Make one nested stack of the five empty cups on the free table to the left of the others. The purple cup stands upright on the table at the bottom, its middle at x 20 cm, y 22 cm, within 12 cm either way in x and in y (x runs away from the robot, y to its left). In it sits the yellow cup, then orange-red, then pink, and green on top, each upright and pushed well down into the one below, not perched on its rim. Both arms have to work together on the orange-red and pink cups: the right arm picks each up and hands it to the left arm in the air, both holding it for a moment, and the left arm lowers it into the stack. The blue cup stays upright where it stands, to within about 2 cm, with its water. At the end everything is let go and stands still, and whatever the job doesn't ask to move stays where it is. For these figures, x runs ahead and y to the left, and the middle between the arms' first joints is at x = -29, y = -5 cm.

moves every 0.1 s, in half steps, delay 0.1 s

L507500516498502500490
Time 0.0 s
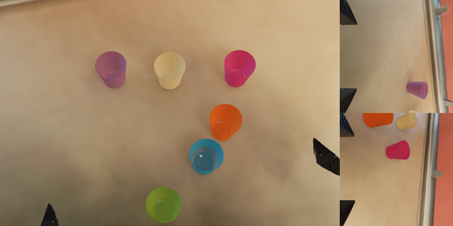C569 R587724329459556572587502549108e610713206 L423729287502559581600500497108e453713165

L516498530496502501490
L525494553496504501491
L533492564494506501495
L536492571494508501500
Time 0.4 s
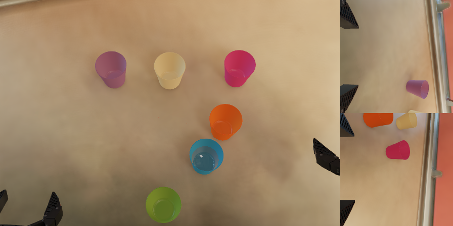C569 R587724329459556572587502549108e610713206 L426729294502562579600501496098e448715172

L538490572494508501500
L536494569494506501500
L536492571496508501500
L526494549496506501500e472496563
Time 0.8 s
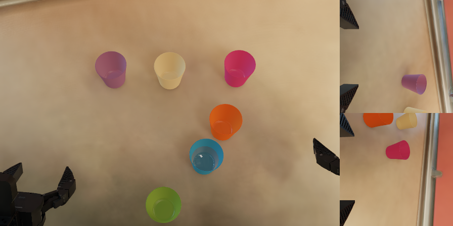C569 R587724329459556572587502549108e610713206 L432728308505566575600501492097e440717190

L526494549496504501500
L526496559493504503500
L534494569494508501500
L514494548494504501500e445462556
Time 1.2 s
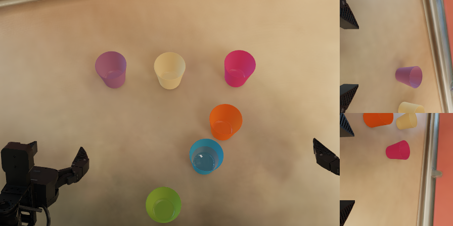C569 R587724329459556572587502549108e610713206 L440728319509568573599501488097e434715204

L510494549493502503500e459464559
L522498558491504502500
L530494568491504502500
L520496547496504501500
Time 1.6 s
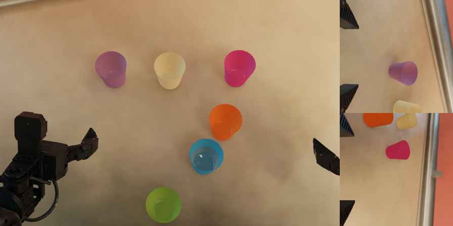C569 R587724329459556572587502549108e610713206 L444727330510572569599501485097e426708217

L520496547496504501500
L525500556491504502500
L537494567492506500500
L522496548496504501500
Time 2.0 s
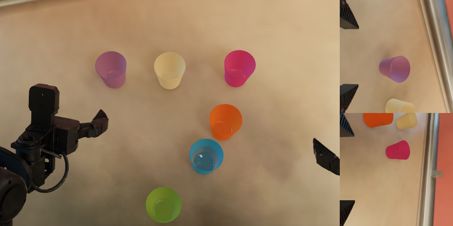C569 R587724329459556572587502549108e610713206 L449726341511575565598501482097e425703230

L527496547496506501500e495462550
L530498558492506500500e495450560
L527496565491504502500
L520496547495504503500
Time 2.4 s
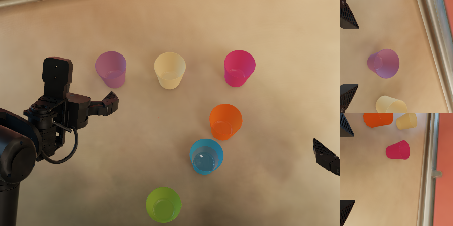C569 R587724329459556572587502549108e610713206 L454726352513578561598500479097e426695242

L523498538496504501500
L517498536496502501500e498456536
L521496535496504499500e495454532
L502500527
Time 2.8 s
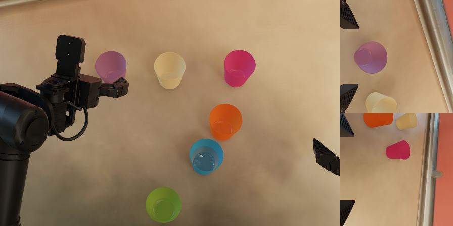C569 R587724329459556572587502549108e610713206 L459725360515580559597500476097e428688251

L506502522496500501500
L511500517
L509498514498502502500e493472513
L506500511e488470510
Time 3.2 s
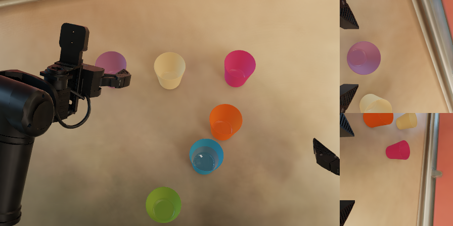C569 R587724329459556572587502549108e610713206 L461725364515581557597499476097e428683255

L497502512
L502502511
L506502511498502500500
L505500507e498482508
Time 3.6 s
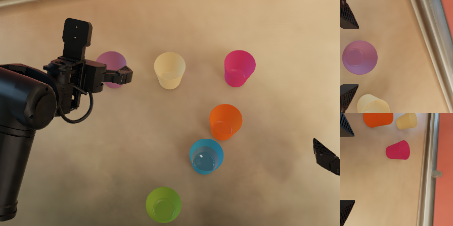C569 R587724329459556572587502549108e610713206 L461725366514582556597500475097e428679257

Le495488503
L494502501
hold
hold
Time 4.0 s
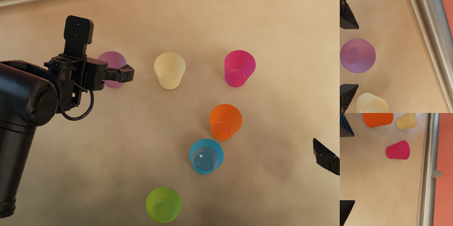C569 R587724329459556572587502549108e610713206 L462725367515582556597499474097e428678258

hold
L502518511500494500500
L504536521500490500500
L511546523498492500500
L509544523498492500500
L509534516
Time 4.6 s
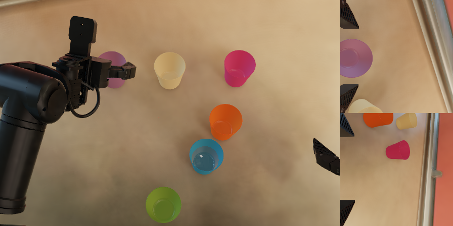C569 R587724329459556572587502549108e610713206 L462731371511582557598500480097e431679259

L508526510
L505514505500500500460
L506504501500502500460
L504500499500502500460
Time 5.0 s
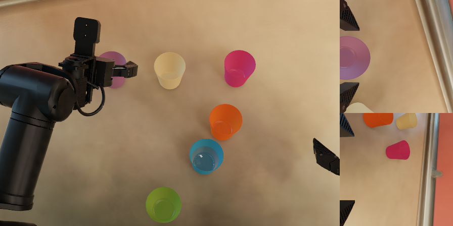C569 R587724329459556572587502549108e610713206 L463735374510582557598500482084e434680260

L504500499500500500460
L502496498500500500460
L503490497500500498460e492490500
L496476483500502498490e478490489
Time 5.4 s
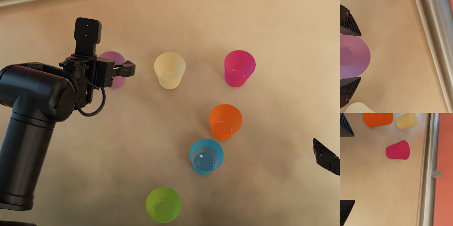C569 R587724329459556572587502549108e610713206 L463734373511582556598500481077e433680260

L480466469
L478470450500510502490
L479480438500516500490
L474486433500516500490
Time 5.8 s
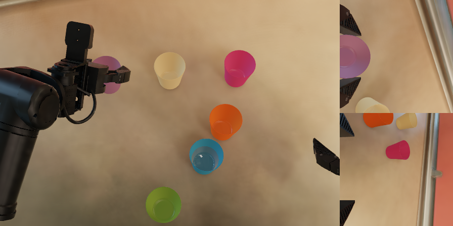C569 R587724329459556572587502549108e610713206 L460729365514582556597500477077e426679255

L484494451500512500490
L483496453502512500490
L482498441500516500490
L470502430500516502490e444476439
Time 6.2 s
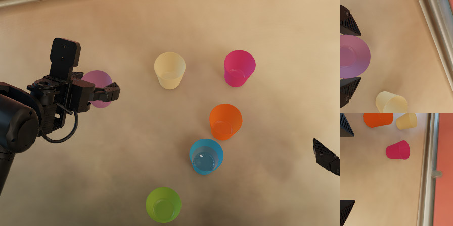C569 R587724329459556572587502549108e610713206 L456727354520582554594499467077e417678246

L484500451500512502490e461478455
L482504449500512502490
L484500441500516500490
L472506432500516502490
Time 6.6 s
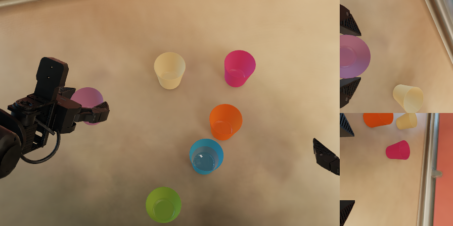C569 R587724329459556572587502549108e610713206 L452727343524582552591500458077e408674236

L486506450500512500490
L487508456500510500490
L490506461500510500490
L488506463500508502490
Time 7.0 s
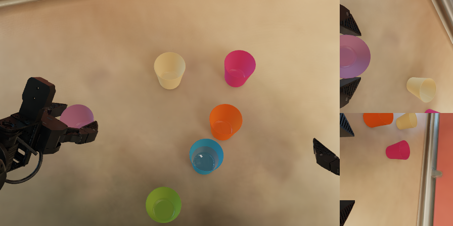C569 R587724329459556572587502549108e610713206 L447728333529582550587500450077e402671225

L492504470500508500490
L493504476500506500490
L494504480498504500490
L498504483498504500490
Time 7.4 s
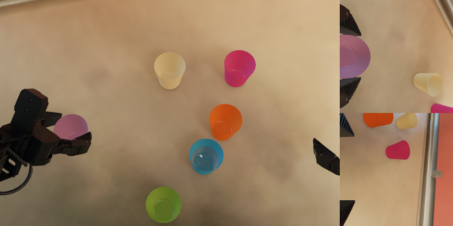C569 R587724329459556572587502549108e610713206 L445728327531582549584500446077e400668220

L497502487500504500490
L497502487
L497504485500504500490
L497504485
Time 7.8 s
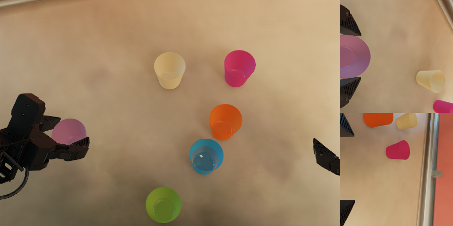C569 R587724329459556572587502549108e610713206 L444729325532582548583500444077e399667217

L498502491
L501502496
hold
hold
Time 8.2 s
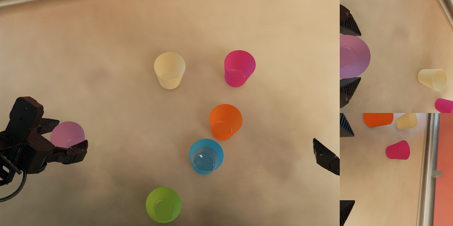C569 R587724329459556572587502549108e610713206 L444729324532582548583500444077e399667216

L502518498
L500534498
L499538496
L500530498
L502514500500500500522
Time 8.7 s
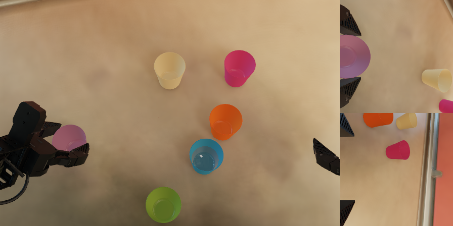C569 R587724329459556572587502549108e610713206 L444734323532582548583500444077e399668215

L502506498500500500522
L504494499500500500519
L504484499500500500509
L526464522
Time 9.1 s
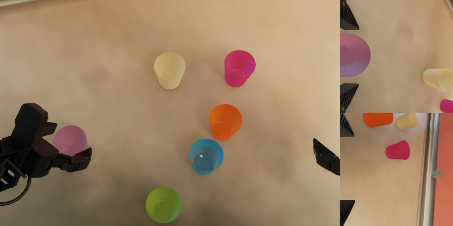C569 R587724329459556572587502549108e610713206 L445735323533582547582500443097e399668217

L550448544500496500500
L566454553502494498500
L556472551502490500500
L555484547500490500500
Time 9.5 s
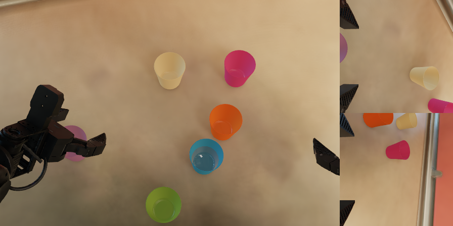C569 R587724329459556572587502549108e610713206 L454728330530582548585500447098e403671226

L541486536
L539490535502494498500e531524544
L546494543500490500500
L564496545500492498500
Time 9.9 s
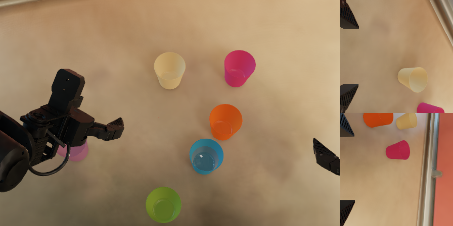C569 R587724329459556572587502549108e610713206 L463726338527582550588501452097e409675236

L542494534
L540496533500494498500
L546498543500490500500
L562498546498492498500e544496552
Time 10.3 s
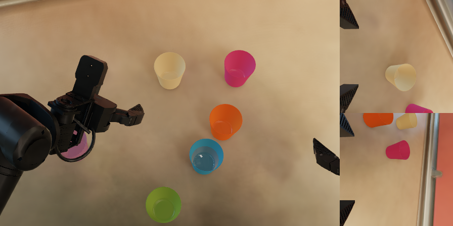C569 R587724329459556572587502549108e610713206 L472726346525582552590501457097e417679245

L540496533e525486536
L533500536500494502500
L546502541500490502500
L564502543500492500500
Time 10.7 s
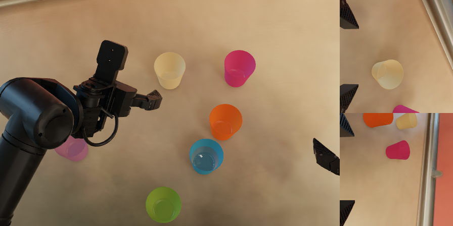C569 R587724329459556572587502549108e610713206 L481726354522582553592500462097e425679254

L542500534500494500500
L533500528500496500500e526490524
L529500527500494500500e524488522
L530502523
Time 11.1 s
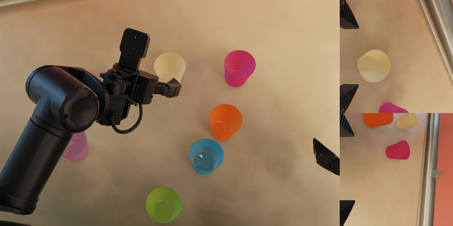C569 R587724329459556572587502549108e610713206 L490726361520582554594500466097e433679261

L525502518500496500500
L519500516
L518500512
L512498511
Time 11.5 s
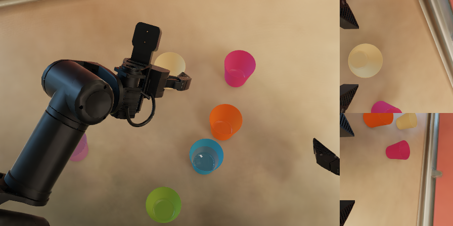C569 R587724329459556572587502549108e610713206 L495726364518582554595500468097e438678264

L512500509500498500500
L512498509
L513500507
L510498508500498500500
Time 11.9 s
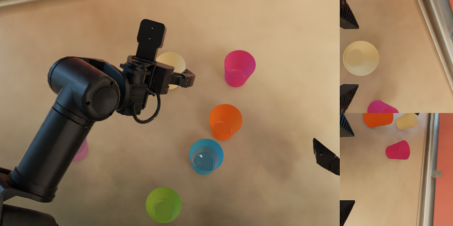C569 R587724329459556572587502549108e610713206 L497726366518582555595500469097e440677265

L509500504
L506498501
Le494492501
hold
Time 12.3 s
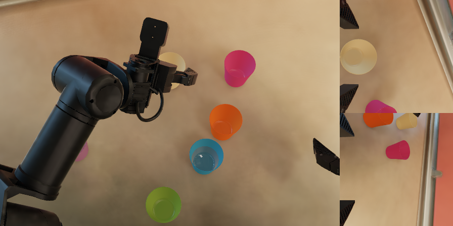C569 R587724329459556572587502549108e610713206 L498726367517582555595500470097e441677266

L496500501
hold
hold
hold
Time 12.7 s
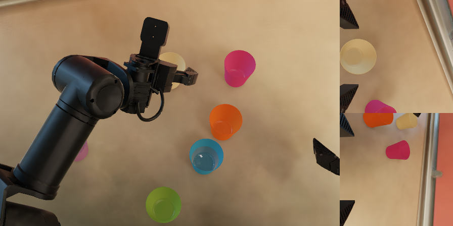C569 R587724329459556572587502549108e610713206 L498726367517582555595500470097e441676266

hold
hold
hold
L504514511
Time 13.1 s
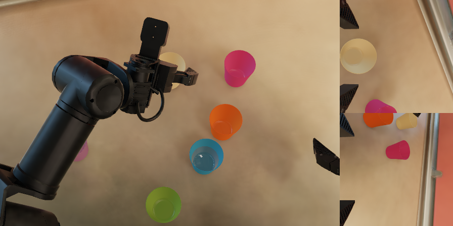C569 R587724329459556572587502549108e610713206 L498726367517582555595500470097e441676266

L507530522
L511538523
L511536523
Re521490496 L509528516
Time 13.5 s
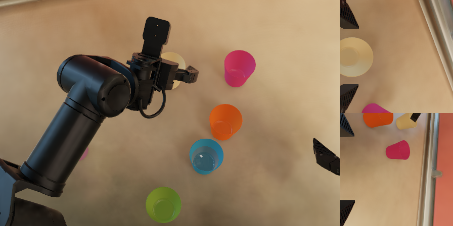C569 R587724329459556572587502549108e610713206 L499732371517582555595500470097e444676267

Re526488495 L508520510
R506502499 L505510505500500500460
L504502501500500498460
L504498501500500498460
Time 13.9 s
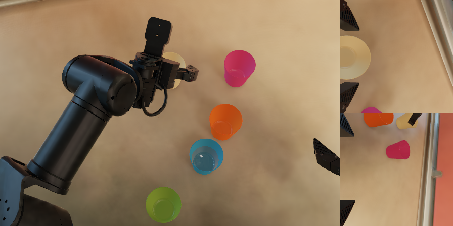C569 R587724329459556572587501549108e612712205 L499735373517582555595500470085e446676268

L502500498500500500460
R496500501500498500482e528486496 L502494498500500500460
R494500501500496500482e532484495 L501486496500502500460e493486503
R488504499502490500485 L487464485e472484496
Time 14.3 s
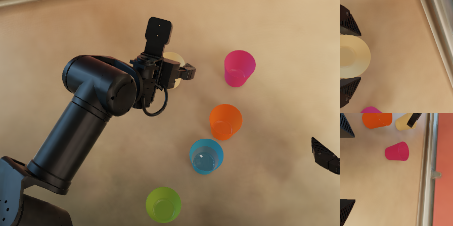C569 R586724329458556571587502550102e615711205 L500734373517582555595500470077e445676268

R475504501503484503493 L466448478
R480506500500488502500 L475460484
R477504501500488502500 L472466478500504498490
R469500503503482505500e535482508 L463468461500508498490
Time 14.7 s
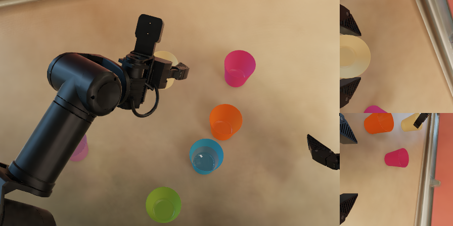C569 R582724330451555568582502557090e619709205 L495727369518582555595500469077e439673266

R465502503503480505500e539480508 L445462460502508500490
R482508500500488500500 L469474471500508500490
R471506500502484502500 L469478471500506500490
R461504502503478505500 L459474461500508500490
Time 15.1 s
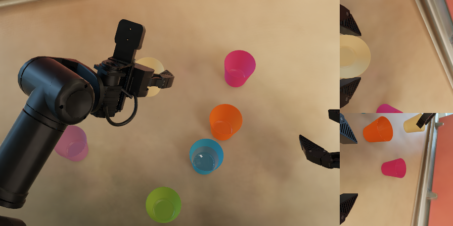C569 R577724330443552563575502566090e624707207 L487722361521582553593500464077e429672261

R460506504503476505500 L446472456502508500490
R471502504501484504500 L466478470
R471502504502484502500 L468482468500506500490
R462500504503478505500 L460482457498508500490
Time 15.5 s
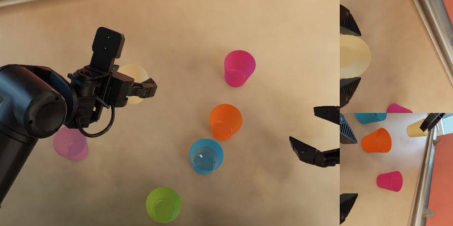C569 R570725330433549555565503576090e627706211 L478717354523582553592500460077e420670254

R458502505503476505500 L442476455500508500490
R472502504502484502500 L464480470502506500490
R471502504503484505500 L464482470502506500490
R462502504505480505500 L460482459500508500490e457472452
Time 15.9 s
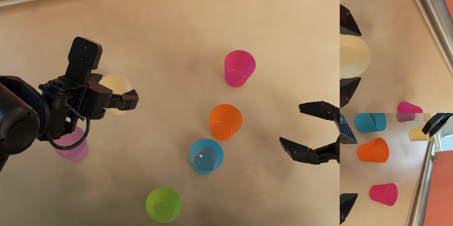C569 R563726331424546546553503585090e630705217 L470714346526582551590500455077e413667247

R458504505503476505500 L442478455502506500490e453466443
R470500506502484502500 L462484467502506500490
R472500506503484503500 L462490467500506502490
R462500504503478505500 L460488459500508500490
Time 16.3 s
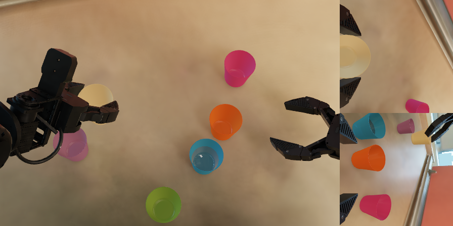C569 R556726331417543536541502591090e631705224 L461711338528582550587500451077e405663237

R462502506503478505500 L448484456502506502490
R470498506503484505500 L464488468500506500490
R474500505501486504500 L473496474500506500490
R476500505502488502500 L473504476502504500490
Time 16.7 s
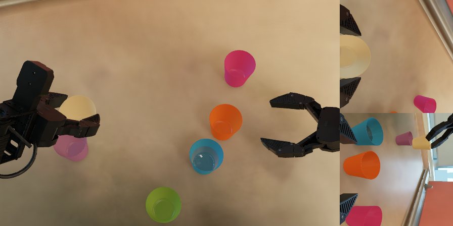C569 R549727332412540524527502596090e631705231 L452708331531582549585500447077e401660228

R478498506503490503500 L476508476500504500490
R483498504503490503500 L482510480
R487500503502492502500 L487508485500504500490
R489498504500494502500 L488506487
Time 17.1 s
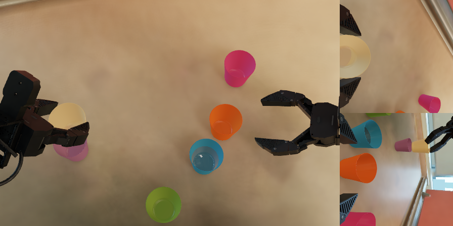C569 R546727332410538518520500598090e630706236 L447709327532582548584500445077e399658222

R491498502 L492506488
R491496502502496500500 L492504490
R491498502502494502500 L492506490498502500490
R491498502 L492504490
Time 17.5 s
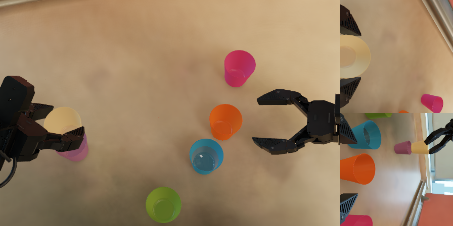C569 R544727332409538515516500599090e630706238 L445710325532582548583500444077e398658219

R493498503 L493504492
R495496503 L497502495
R497496503 L501502496
hold
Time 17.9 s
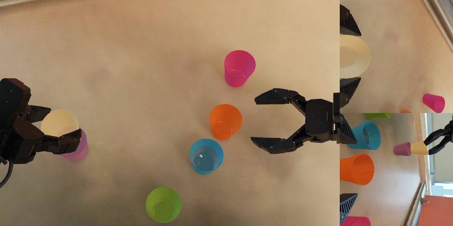C569 R543727333408538514515500599090e630706239 L444710324532582548583500444077e398658218

hold
hold
hold
hold
hold
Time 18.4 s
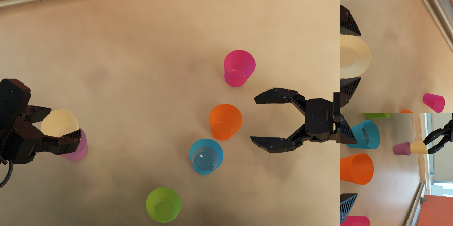C569 R543727333408537514515500599090e629706239 L444710324532582547583500444077e398658218

R485520503 L500524500
R469540503 L500546500
R456554503 L499564496
R454556504 L498566498
R462544504 L497552497
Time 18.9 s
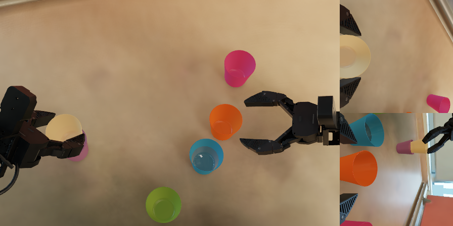C569 R537735334408538514515500599090e626709240 L445719324533582548583500444077e398660217

R467538503 L497546497
R468540505 L496544501
R471534502 L498542498
R479522502 L498530498
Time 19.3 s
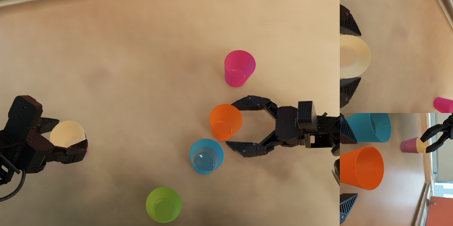C569 R530744335408537514515500599090e621711242 L444728323533582547583499444077e398662216

R489510502500498500460 L500514502502502500522
R496502501500498500460 L500504502502502500522
R498498500502498500460 L498502500500500502519
R500500500502500500464 L498500500500498502510
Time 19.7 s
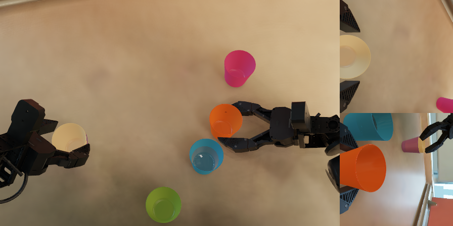C569 R529746335408537513515500599066e619712243 L444731323533582547582500443092e398663216

R500480500500500500465 L500494500
R500456498500500500465 L500488500
R498432500502498500465 L500478500
R496426501 L502470500
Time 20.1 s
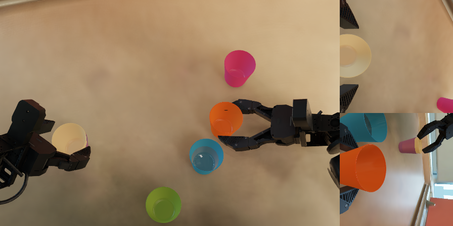C569 R528740335408538513514501599066e620711244 L445730323533582547582500443098e398663216

R496422501502496500490 L502464500
R498446502 L500476502
R462450496504490501490 L526452504500504500500
R423442487502484500490 L553422499500508500500
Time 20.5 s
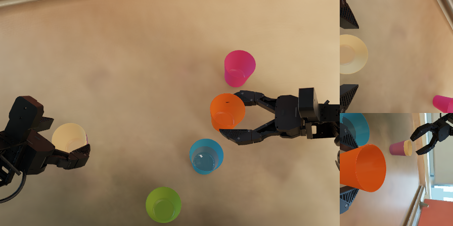C569 R527729334408538511512501599066e621710247 L446725322533582546582499443098e398661217

R411446485504484501490 L567414510504510501500e510504541
R419468487502486502490 L559438511504506501500e513510544
R425482488500488500490 L562452507502506498500
R446486492502492500490 L540466505
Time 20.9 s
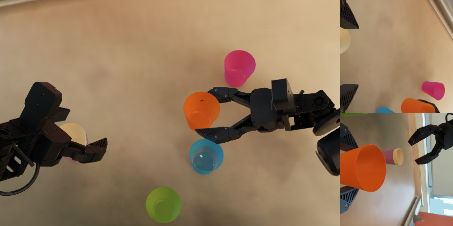C569 R511721332407538502502501600066e615710255 L458712322536582545579499439098e400661224

R444486492502492502490 L543466509502504500500
R437490490500490500490 L552466507502506502500
R427486486502488500490 L561460509502506500500
R447486491502492500490 L541468509
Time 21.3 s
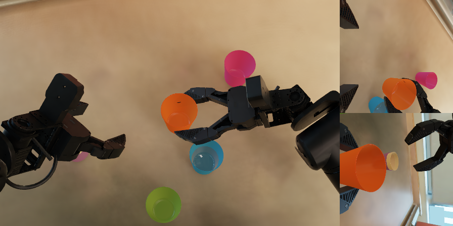C569 R499719330407538496496501600066e609710261 L469705323537582544577499436098e402661231

R455490492500492502490 L535474510502504500500e510478529
R458492495500494500490 L533478507e509472524
R462492494502494500490 L531482507
R468492495 L525488506500502502500
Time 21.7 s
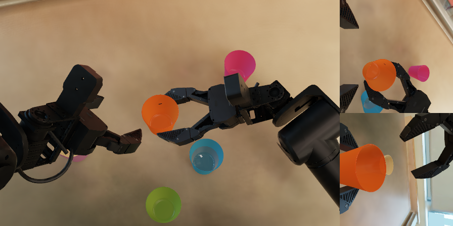C569 R490718328408538492491501600066e603710265 L476700324538581543575499434098e405658237

R476494497500496500490 L520490504
R478494497 L516492503e502478509
R484494499502496500490 L512494503500502500500e499474504
R484496497 L505494503
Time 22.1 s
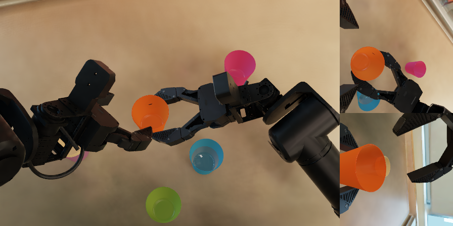C569 R485717327408538489489500599066e600710267 L481698325539582542574499433098e406656240

R486498499 L508494502
R486496497500498502490 L512494503
R486496499 L512496503500502502500
R490496498 L506498501e502484502
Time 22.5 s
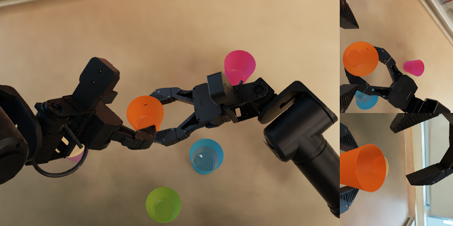C569 R483717327408537488487500599066e598709268 L483697325539582542574499433098e407654241

R496498499 Le498486498
hold
hold
hold
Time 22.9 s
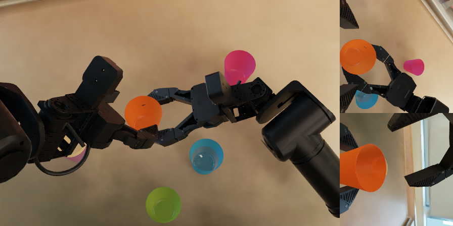C569 R482717327408537488487500599066e597709268 L484697325539582542574499432098e407653242

hold
L507514508
L515530516
L521542517
L521542517
L516530512
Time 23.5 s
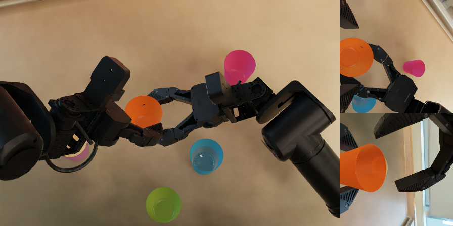C569 R482717327408537488487500599066e597709268 L486702328539582542574500433098e408655244

L512522509
L505510505500500500460
Re507494508 L504506501500500500460
Re507494508 L504502501500500500460
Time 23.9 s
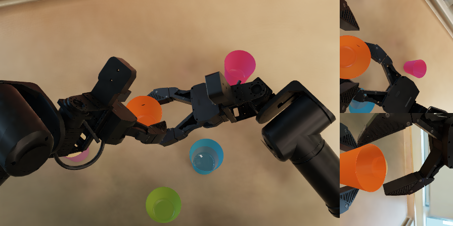C569 R482717327408537488487500599066e597709269 L488706330539582542574500433085e410656246

L502502500500500500460
L502502500500500500460
L502502500500500500460
hold
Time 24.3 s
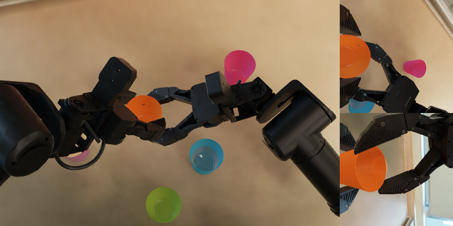C569 R482717327408537488487500599066e598709269 L488706330539582542574500433077e410657246

hold
hold
hold
R498498500500498500525
R498498500500498500525
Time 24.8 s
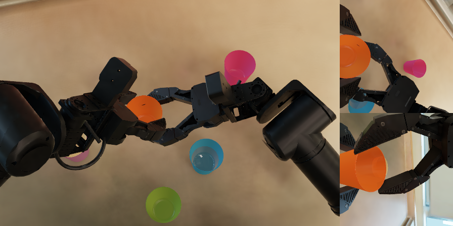C569 R482717327408537488487500599066e598709269 L488706330539582542574500433077e410657246

R500498500500500500522 Le497488497
R502502500500500500510 Le497488497
R508502502 L494498499
R514502503 L494498499
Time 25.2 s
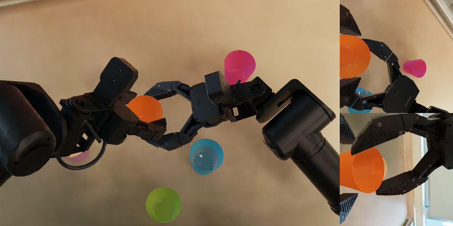C569 R482716326408537487486500599089e599709269 L488706330539582542574500433077e409656246

R536504512 L492498498
R554504516 L492498498
R568506527500506498500 L488498497
R569510531500510498500 L486498499
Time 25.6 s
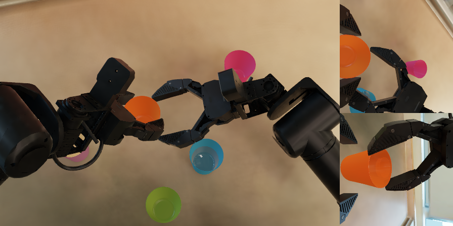C569 R490717329408537487486500599089e603708268 L487706330539582542574500433077e409655245

R571508532500510500500 L484498499
R549506521500508500500 L490498498
R550508525500510500500 L484498499
R557508531500512500500 L478498497
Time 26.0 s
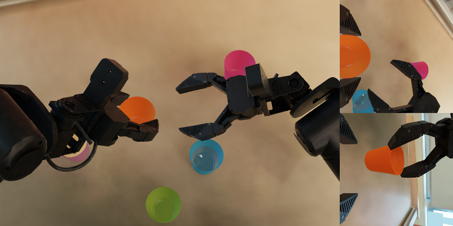C569 R501718334407537493493500600089e610707266 L484706329539582542574500433077e408655243

R569512540498516498500 L472496498
R549510529498512500500 L482496498
R547510529500512500500 L474494496502498500490
R556512535500514500500 L464492494500496500490
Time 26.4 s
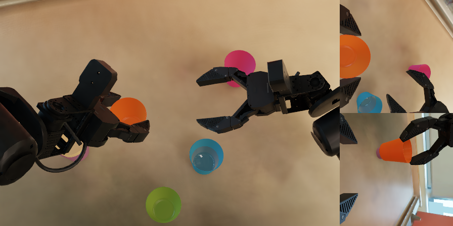C569 R512719340407537501501500600089e614707263 L479706329538582542574500433077e406655240

R567514541500516500500 L458492497
R549510531500510500500 L472494498502496498490
R547510531500510498500 L466494497502496498490
R556510537500514500500 L459492493500496500490
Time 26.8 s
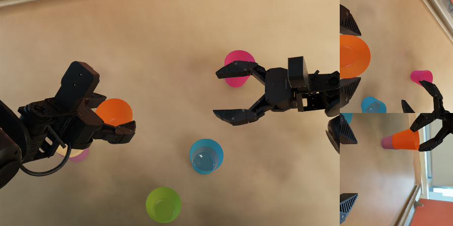C569 R522721347408537509510500600089e618707260 L472705328537582543576500435077e403654235

R566512543498516500500 L448490493500494500490
R547512531498512500500 L464490496
R547508531500512500500e501502494 L460492495500496500490
R554512536500514500500 L452490494500494498490
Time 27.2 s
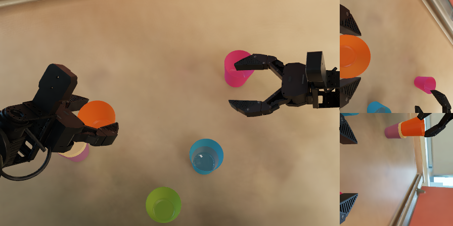C569 R532723353409537517518500598089e620706259 L463704326536582544578500437077e401653230

R561512542500514500500 L440492493502492500490
R546510533500510500500 L458492495
R539508527500510498500 L470498496500498498490
R536506524500508498500 L470506496500496498490
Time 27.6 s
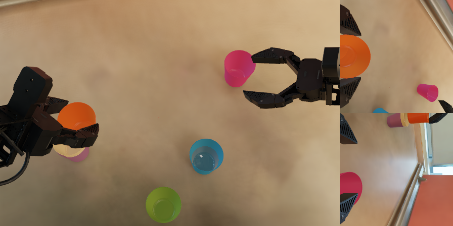C569 R542725360410537524526500596089e620706258 L454703325534582546580500440077e399652224

R534506522500508500500 L468512495
R529506519500508500500 L477510495
R523504515 L484508497500498500490
R520504512 L486506497
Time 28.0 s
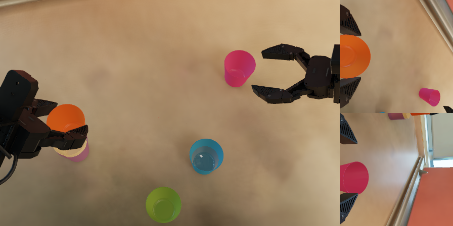C569 R547726364412537529531500595089e621706258 L448705324533582547581500442077e398652221

R516502512500504500500 L491506496
R514500511 L491506496
R512502509 L491506496500498498490
R512504509500504500500 L490504498
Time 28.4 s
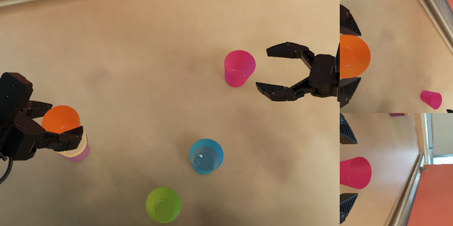C569 R550727366412537531533500594089e621705258 L446706324532582547582501443077e397652219

R512500509 L492504498
R509500506 L496502499
R503502503
hold
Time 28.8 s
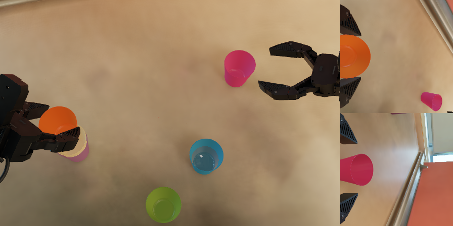C569 R552727367413537532535500594089e621705258 L444706324532582548582501443077e397653218

hold
hold
hold
hold
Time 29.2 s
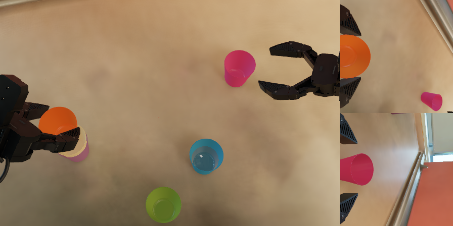C569 R552727367413537532535500594089e621705258 L444706324532582548582500443077e397653218

hold
R487520505 L500522498
R471540510 L500546498
R459556512 L499566494
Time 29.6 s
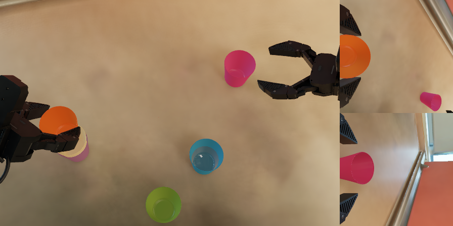C569 R551729368413537532535499594089e620706259 L444708324533581548582500443077e397653217

R456558515 L501568496
R464546513 L501554496
R467538509 L501548496
R469540512 L498546498
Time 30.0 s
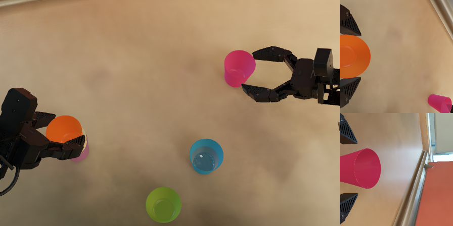C569 R544740371413537532535500594089e613708262 L444719324533581548582500443077e397656216

R472536508 L499542496
R478524506 L498532498
R489510504500500500460 L500514500500500500522
R496504501500500500460 L500506500498500500522
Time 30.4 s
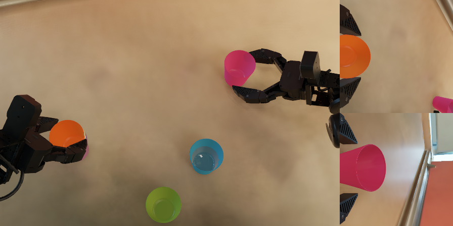C569 R539745372413537532535500594087e609708264 L444726323533581548582500443077e397658216

R500500500500500500460 L500502500498500502519
R498500500500500500465 L502502500500500502509
R498494500500500500465 L504496501
R498488500500500500465 L504492499
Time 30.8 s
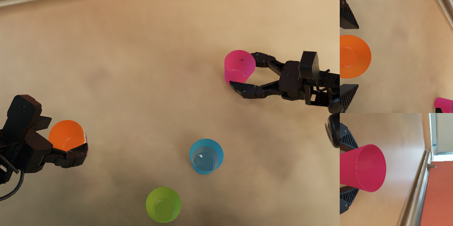C569 R539745372413537532534500594066e609708264 L444726323532582547582500443097e397658216

R487466493 L500480498
R478450487 L500468500
R449432471500494500490 L517444508502502500500
R427428460500486500490 L534428513502504500500
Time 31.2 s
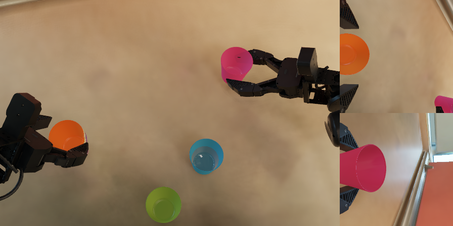C569 R535738370413538531534501594066e610709263 L445722323533582547582499443097e397657217

R423440459502482500490 L550430525502506500500e511502543
R434454465502482500490 L551444527502506500500e515506552
R438462466500480500490 L556452526502506500500
R454472476500486502490 L535466518
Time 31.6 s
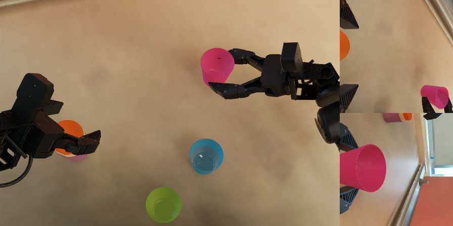C569 R522728363410538521523500597066e609708265 L454710326535582546580499440097e399656225

R454474478502486502490e479500514 L540466523502504500500
R445474470500484500490 L547470527
R435468468500482500490 L561462530500506500500
R454474478502486500490 L538472523
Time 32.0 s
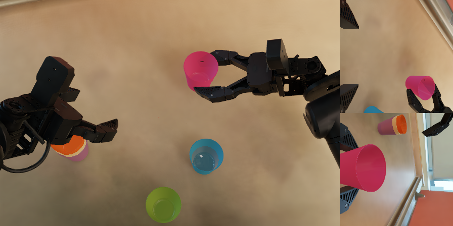C569 R512723357408538511512501599066e605707269 L464704331536582545578500438097e403655234

R454478478502486500490 L542474525502504500500
R445478470500484500490 L549474527
R438472466500482502490 L562470528500506500500
R454478476500488500490 L540476523
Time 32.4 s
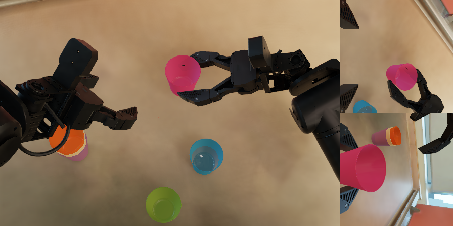C569 R501718352407537501501500600066e601706273 L474699336537582544577500436097e408654243

R463484482500490500490 L535482520
R463484480500488500490 L531488517500502500500e517478524
R467486483500490500490 L533486515e516474520
R472488488500492500490 L522490513502502502500
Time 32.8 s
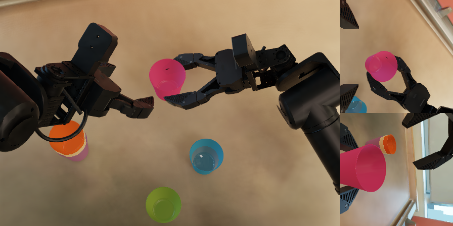C569 R494715348407537494494500600066e597704276 L482695339539582543575499434097e412651250

R478492489500494500490 L520492511
R482492490 L514494509
R486494491500496500490 L513496507
R487494493 L511498504500502502500e507480506
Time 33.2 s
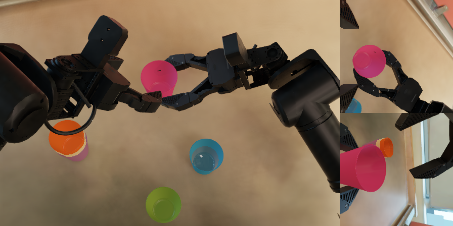C569 R490713346408538491490500599066e595703277 L485694342539581543575500433097e415649252

R487496493500496500490 L511496504e505478505
R487496493 L509496506
R487494493500496500490e502490511 L511496506
R493496494e507492508 L505498503
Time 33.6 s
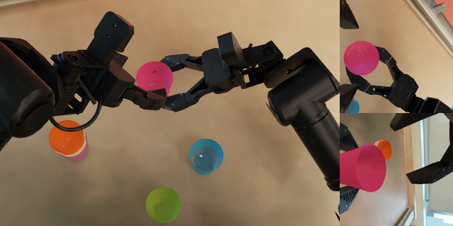C569 R488712344408537488488500599066e594703278 L488693343539582543574500433097e416646254

hold
hold
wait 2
L509516508
L517532516
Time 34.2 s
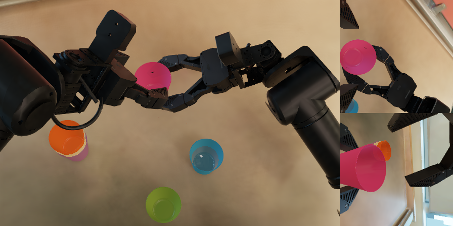C569 R487712344408538488487500599066e594702279 L488693343539582543574500433097e417646254

L521542517
L517540516
L514530513
L510522508
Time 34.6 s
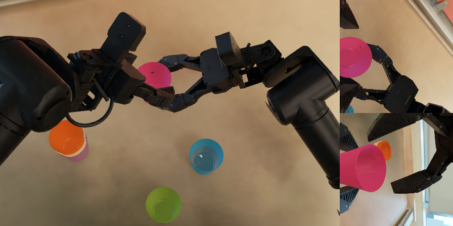C569 R487712344408538488487500599066e594702279 L492699347538582543574501433097e419649257

L507510506498502500460
L504504501498502498460
L502500500500500500460
L500500500500500500460
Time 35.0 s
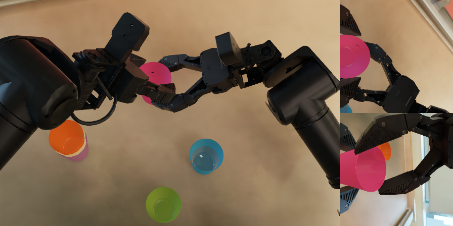C569 R487712344408538488487500599066e594702279 L493701347539582542574500432077e420650258

L500500502500500500460
L500500502500500500460
hold
hold
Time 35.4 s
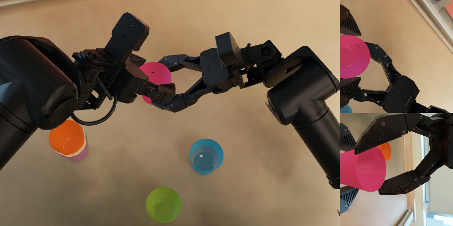C569 R487712344408538488487500599066e595702279 L493701348539582542573500432077e420650258

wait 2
R500500500500500500525
R500500500500500500525
R500500500500500500523
R500500500500500500511
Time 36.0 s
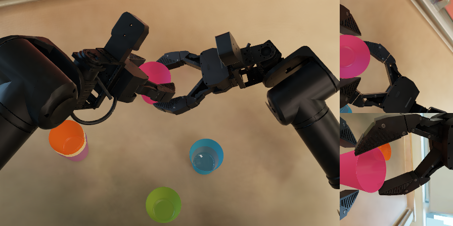C569 R487712344408538488487500599083e595702279 L492701348539582542574500432077e420650258

R504500501e511494504 L497500497
R508500502e516494503 L491500496
R527504506 L469500491
R540502507 L454498486
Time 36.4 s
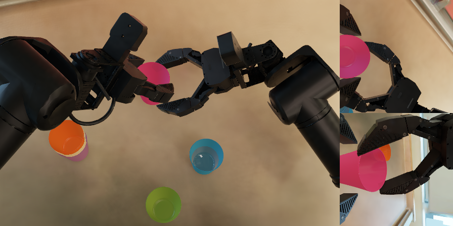C569 R488712344408537487486500599090e597701279 L491701347539582542573500432077e419650257

R560504507500504500500 L439496479502496500490
R568504507500508500500 L435494471
R574506506500510500500 L433494469500496500490
R550504505500506500500 L457494480
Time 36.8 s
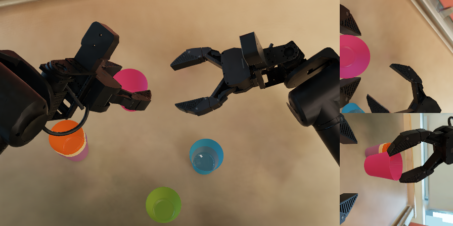C569 R499712345408537490489500599090e604702277 L479701343538582543575500434077e412649249

R552504505498510498500 L458492479500496500490
R563502501498514500500 L448490468500494500490
R579504503500518500500 L432490465500492500490
R557508500500512498500 L456492474
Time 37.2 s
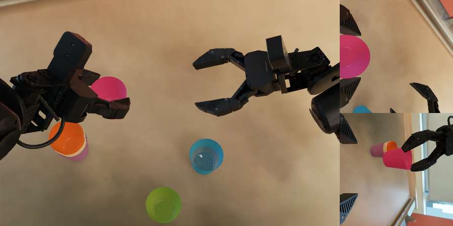C569 R511711346407537497497500600090e612703271 L468700337536582544577500437077e406649241

R557506500500512498500 L455494474500496500490
R566502500500514500500 L448494466500496500490
R576506500498516500500 L436492466502494500490
R556506498498512498500 L456492474500496500490
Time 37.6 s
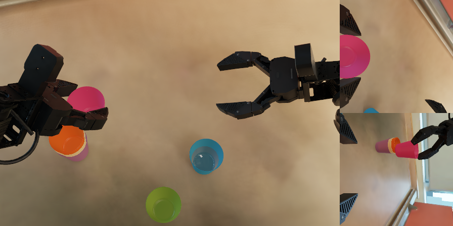C569 R523711346407537506506500600090e620704264 L458699331535582545579500439077e402649232

R547506498498510498500e515508467 L465500480500496498490
R543504499500510500500e513508468 L469506481
R539504500500510500500 L469512481500496500490
R533504499500508500500 L481510484
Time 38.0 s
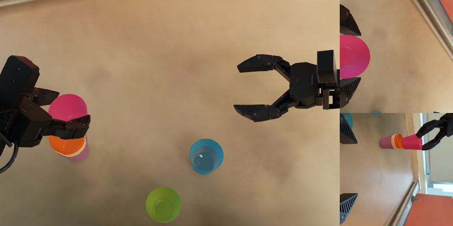C569 R532712345408537512513500599090e624704257 L450699327534582547581500441077e399649224

R527502500500506500500 L485508486
R523504499 L486508489
R518502500500504498500 L488508491500498500490
R516502499 L490506492
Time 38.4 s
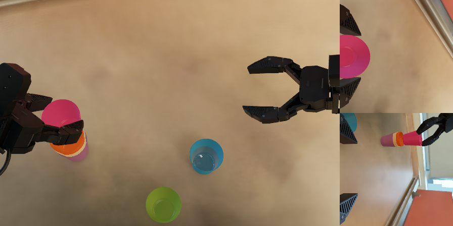C569 R537712345408537515517500599090e626704254 L447701325533582547582500442077e398649221

R515502499498504500500 L490506492
R515502499 L490506492
R514502501500504500500 L490506492498498500490
R510502500 L495504495
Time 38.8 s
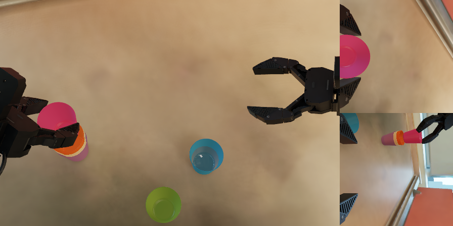C569 R540712345409537517519500598090e627704252 L445701324533582548582500443077e397650219

R506502501 L499502496
hold
hold
hold
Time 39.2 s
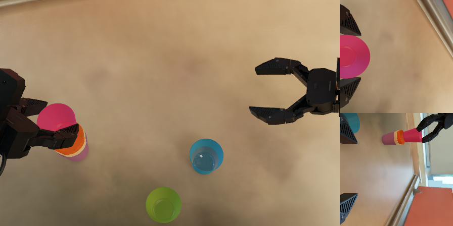C569 R541712345409537518519500598090e627704251 L444702324533582547582500443077e397650218

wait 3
L498522500
L498544500
L500568498
L503576497
L501552494
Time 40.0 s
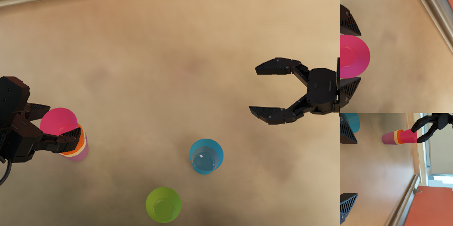C569 R541712345409537518520500598090e627704251 L444711324533582548582500443077e397652217

L501540496
L500538502
L500542498
L498530498
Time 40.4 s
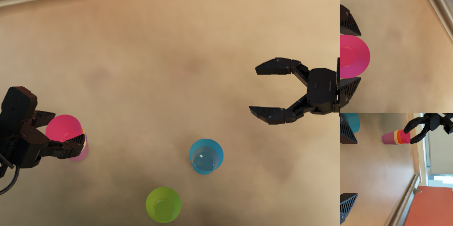C569 R541712345409537518520500598090e627704251 L444719324533582547582500443077e397654217

L500514500500500500521
L500506500500500500521
L498494498500500500519
L498486498500500500510
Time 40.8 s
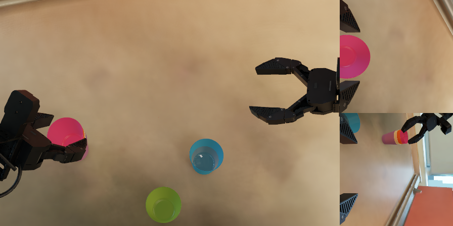C569 R541712345409537518520500598090e627704251 L444722323533582547582500443091e397655216

L510464482
L523444468
L539460463
L551486462
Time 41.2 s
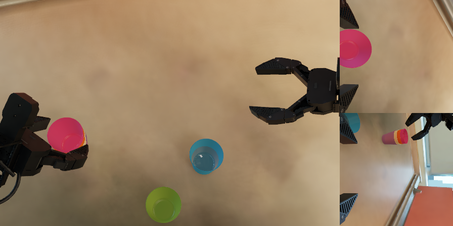C569 R541712345409537518520500598090e627704251 L447715319533582547583499444098e396653214

L559506453
L540504468
L542508468500504500500
L549512464e500514492
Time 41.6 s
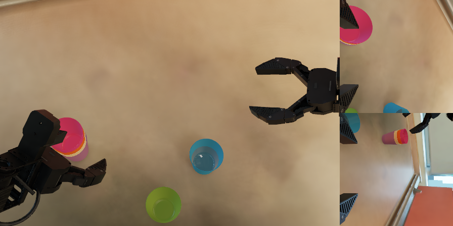C569 R541712345409537518520500598090e627704251 L457715311533582547582500443098e396653211

L561518456e499516494
L542512468
L542510468
L548512465
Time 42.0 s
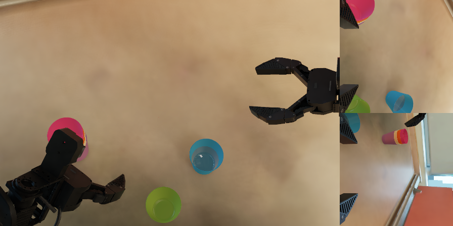C569 R541712345409537518520500598090e627704251 L466718304533582547582500443098e396655210

L561518454500504500500
L544516467
L546514465
L553516462
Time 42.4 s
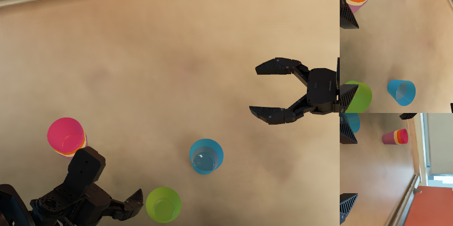C569 R541712345409537518520500598090e627704251 L475720297533582547582501442098e396656210

L563518454
L546514465498504498500
L539512470
L534512475
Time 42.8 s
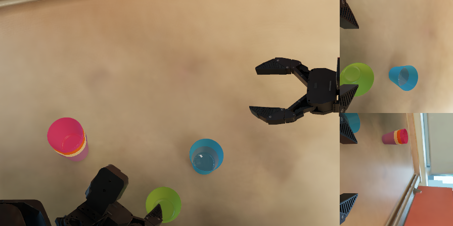C569 R541712345409537518520500598090e627704251 L485723290533582547581501442098e397658211

L537510473
L529508480
L524506485
L519506486
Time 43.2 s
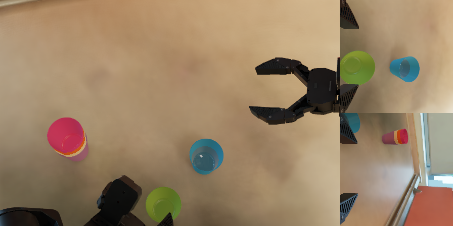C569 R541712345409537518520500598090e627704251 L490725286533582547581501441098e397660213

L517504489
L515504489
L514504491
L515504489
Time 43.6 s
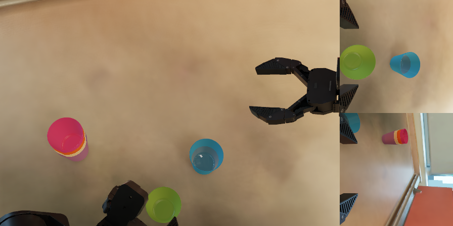C569 R541712345409537518520500598090e627704251 L492725284534582547581501441098e397661214

L514504491
L510502494e503514503
L505502497e502512502
hold
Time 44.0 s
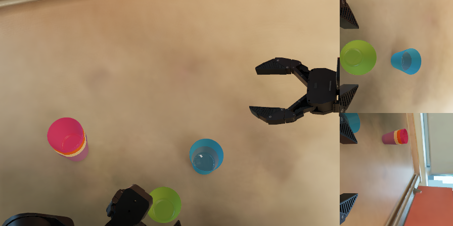C569 R541712345409537518520500598090e627704251 L494726283534582547581500441098e398663215

hold
hold
L510514510
L517530518
L517540516
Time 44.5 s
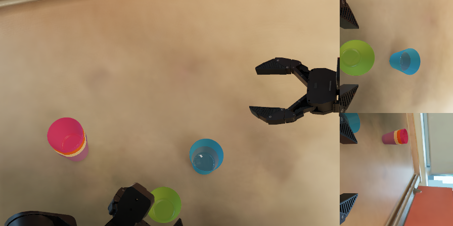C569 R541712345409537518520500598090e627704251 L495728285534581547581501441098e398665217

L515540516
L512532513
L509522508
L505512503498502500460
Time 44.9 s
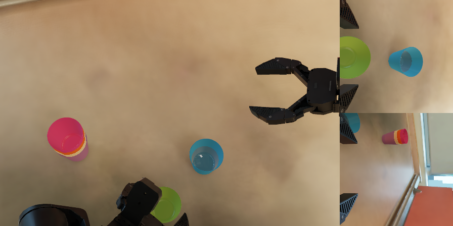C569 R541712345409537518520500598090e627704251 L498734288534582547581500441098e400669221

L504506499498502500460
L500502500500500500460
L500500500500500500460
L500494500500500500460
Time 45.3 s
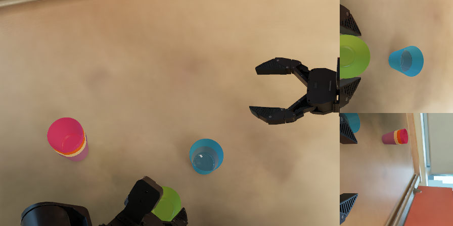C569 R541712345409537518520500598090e627704251 L498735288534582546580500441077e401669222

L498486500500500500460
L483462511
L471440522
L446422543
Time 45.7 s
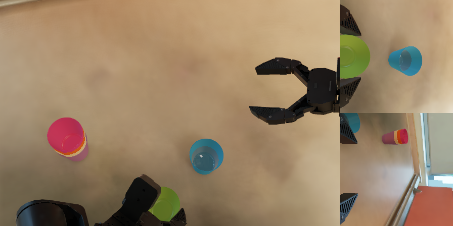C569 R541712345409537518520500598090e627704251 L497731288535582545580499440077e400667221

L429416554
L414416565504494501490
L415422563504494501490
L410428564e495480493
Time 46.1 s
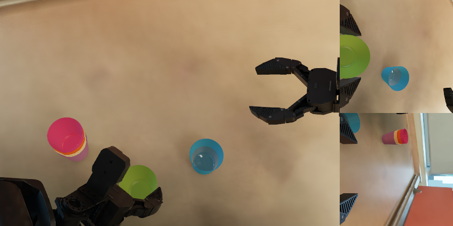C569 R541712345409537518520500598090e627704251 L484716297535582545580498440077e398658218

L410428564e500486500
L410430564
L413432563
L425444555502496500490
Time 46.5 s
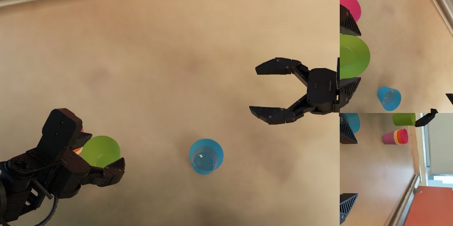C569 R541712345409537518520500598090e627704251 L465703309534582546581499441077e397655218

L439458546
L451468536
L462474526
L471490522
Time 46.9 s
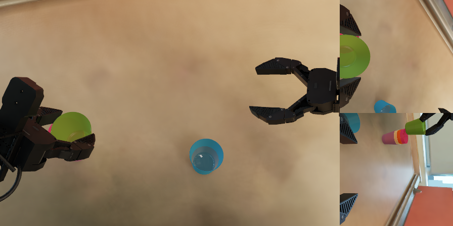C569 R541712345409537518520500598090e627704251 L453695317533582546582500442077e398653220

L473504519
L478512516500498500490
L483512511
L486510509
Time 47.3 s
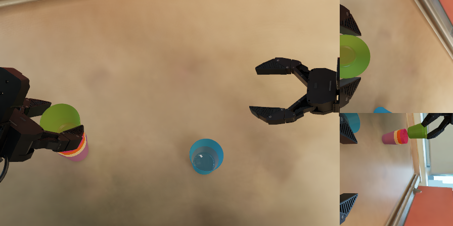C569 R541712345409537518520500598090e627704251 L448695321532582547582501443077e398652220

L488508508
L489508506e499490496
L490506506e499490496
L487504505
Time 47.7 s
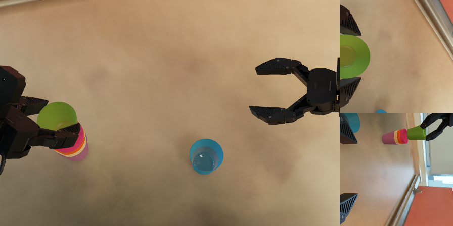C569 R541712345409537518520500598090e627704251 L446697323533582547582500443077e398652220

L488504508
L493504505
hold
hold
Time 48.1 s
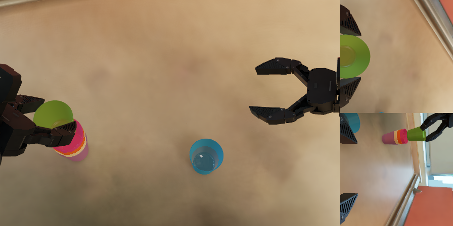C569 R541712345409537518520500598090e627704251 L444697324532582547582500443077e398652220

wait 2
L500522500
L500544500
L499568496
L499576496
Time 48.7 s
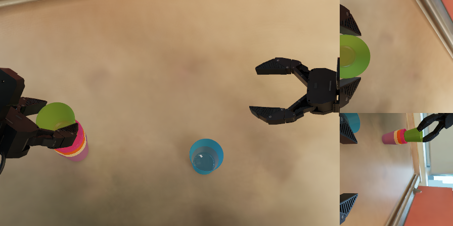C569 R541712345409537518520500598090e627704251 L444703324533582548582501443077e397653219

L499550494
L501540494
L500538502
L499542496
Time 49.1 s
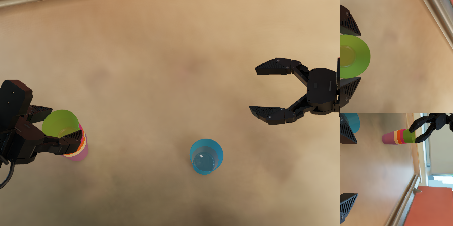C569 R541712345409537518520500598090e627704251 L444713324533582548582500443077e397656217

L498530498
L498514500500498500522
L498506500500498500522
L495484495500500500519
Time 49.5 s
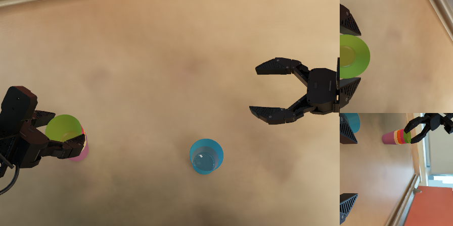C569 R541712345409537518520500598090e627704251 L444718324533582547582500443083e397657217

L493468492500500500509
L482432478
L471410463
L457400452
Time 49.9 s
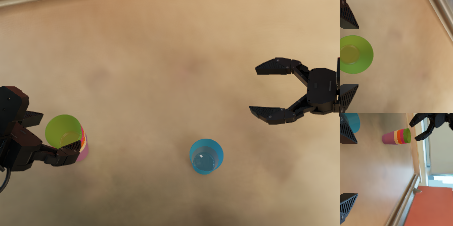C569 R541712345409537518520500598090e627704251 L442710319533582546582499443097e397654214

L456406439
L471444463
L489478494
hold
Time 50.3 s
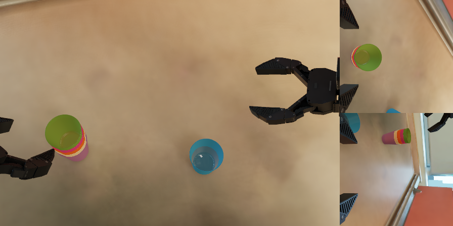C569 R541712345409537518520500598090e627704251 L435695311533582548583500444097e395650205

hold
hold
hold
hold
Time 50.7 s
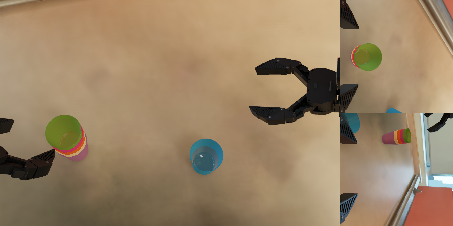C569 R541712345409537518520500598090e627704251 L435695311533582547583500444097e395650205

hold
hold
hold
hold
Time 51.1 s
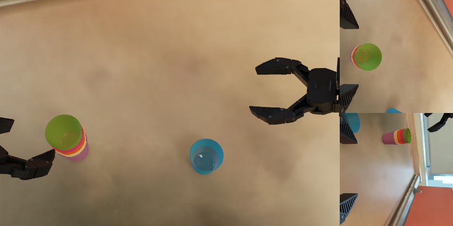C569 R541712345409537518520500598090e627704251 L435695311533582547582500443097e395650205

hold
hold
hold
hold
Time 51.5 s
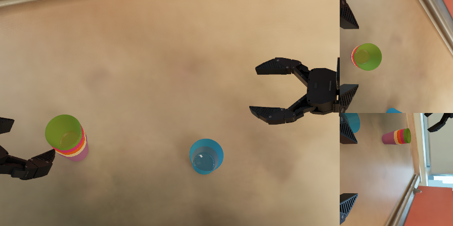C569 R541712345409537518520500598090e627704251 L435695311533582547582500443097e395650205

done
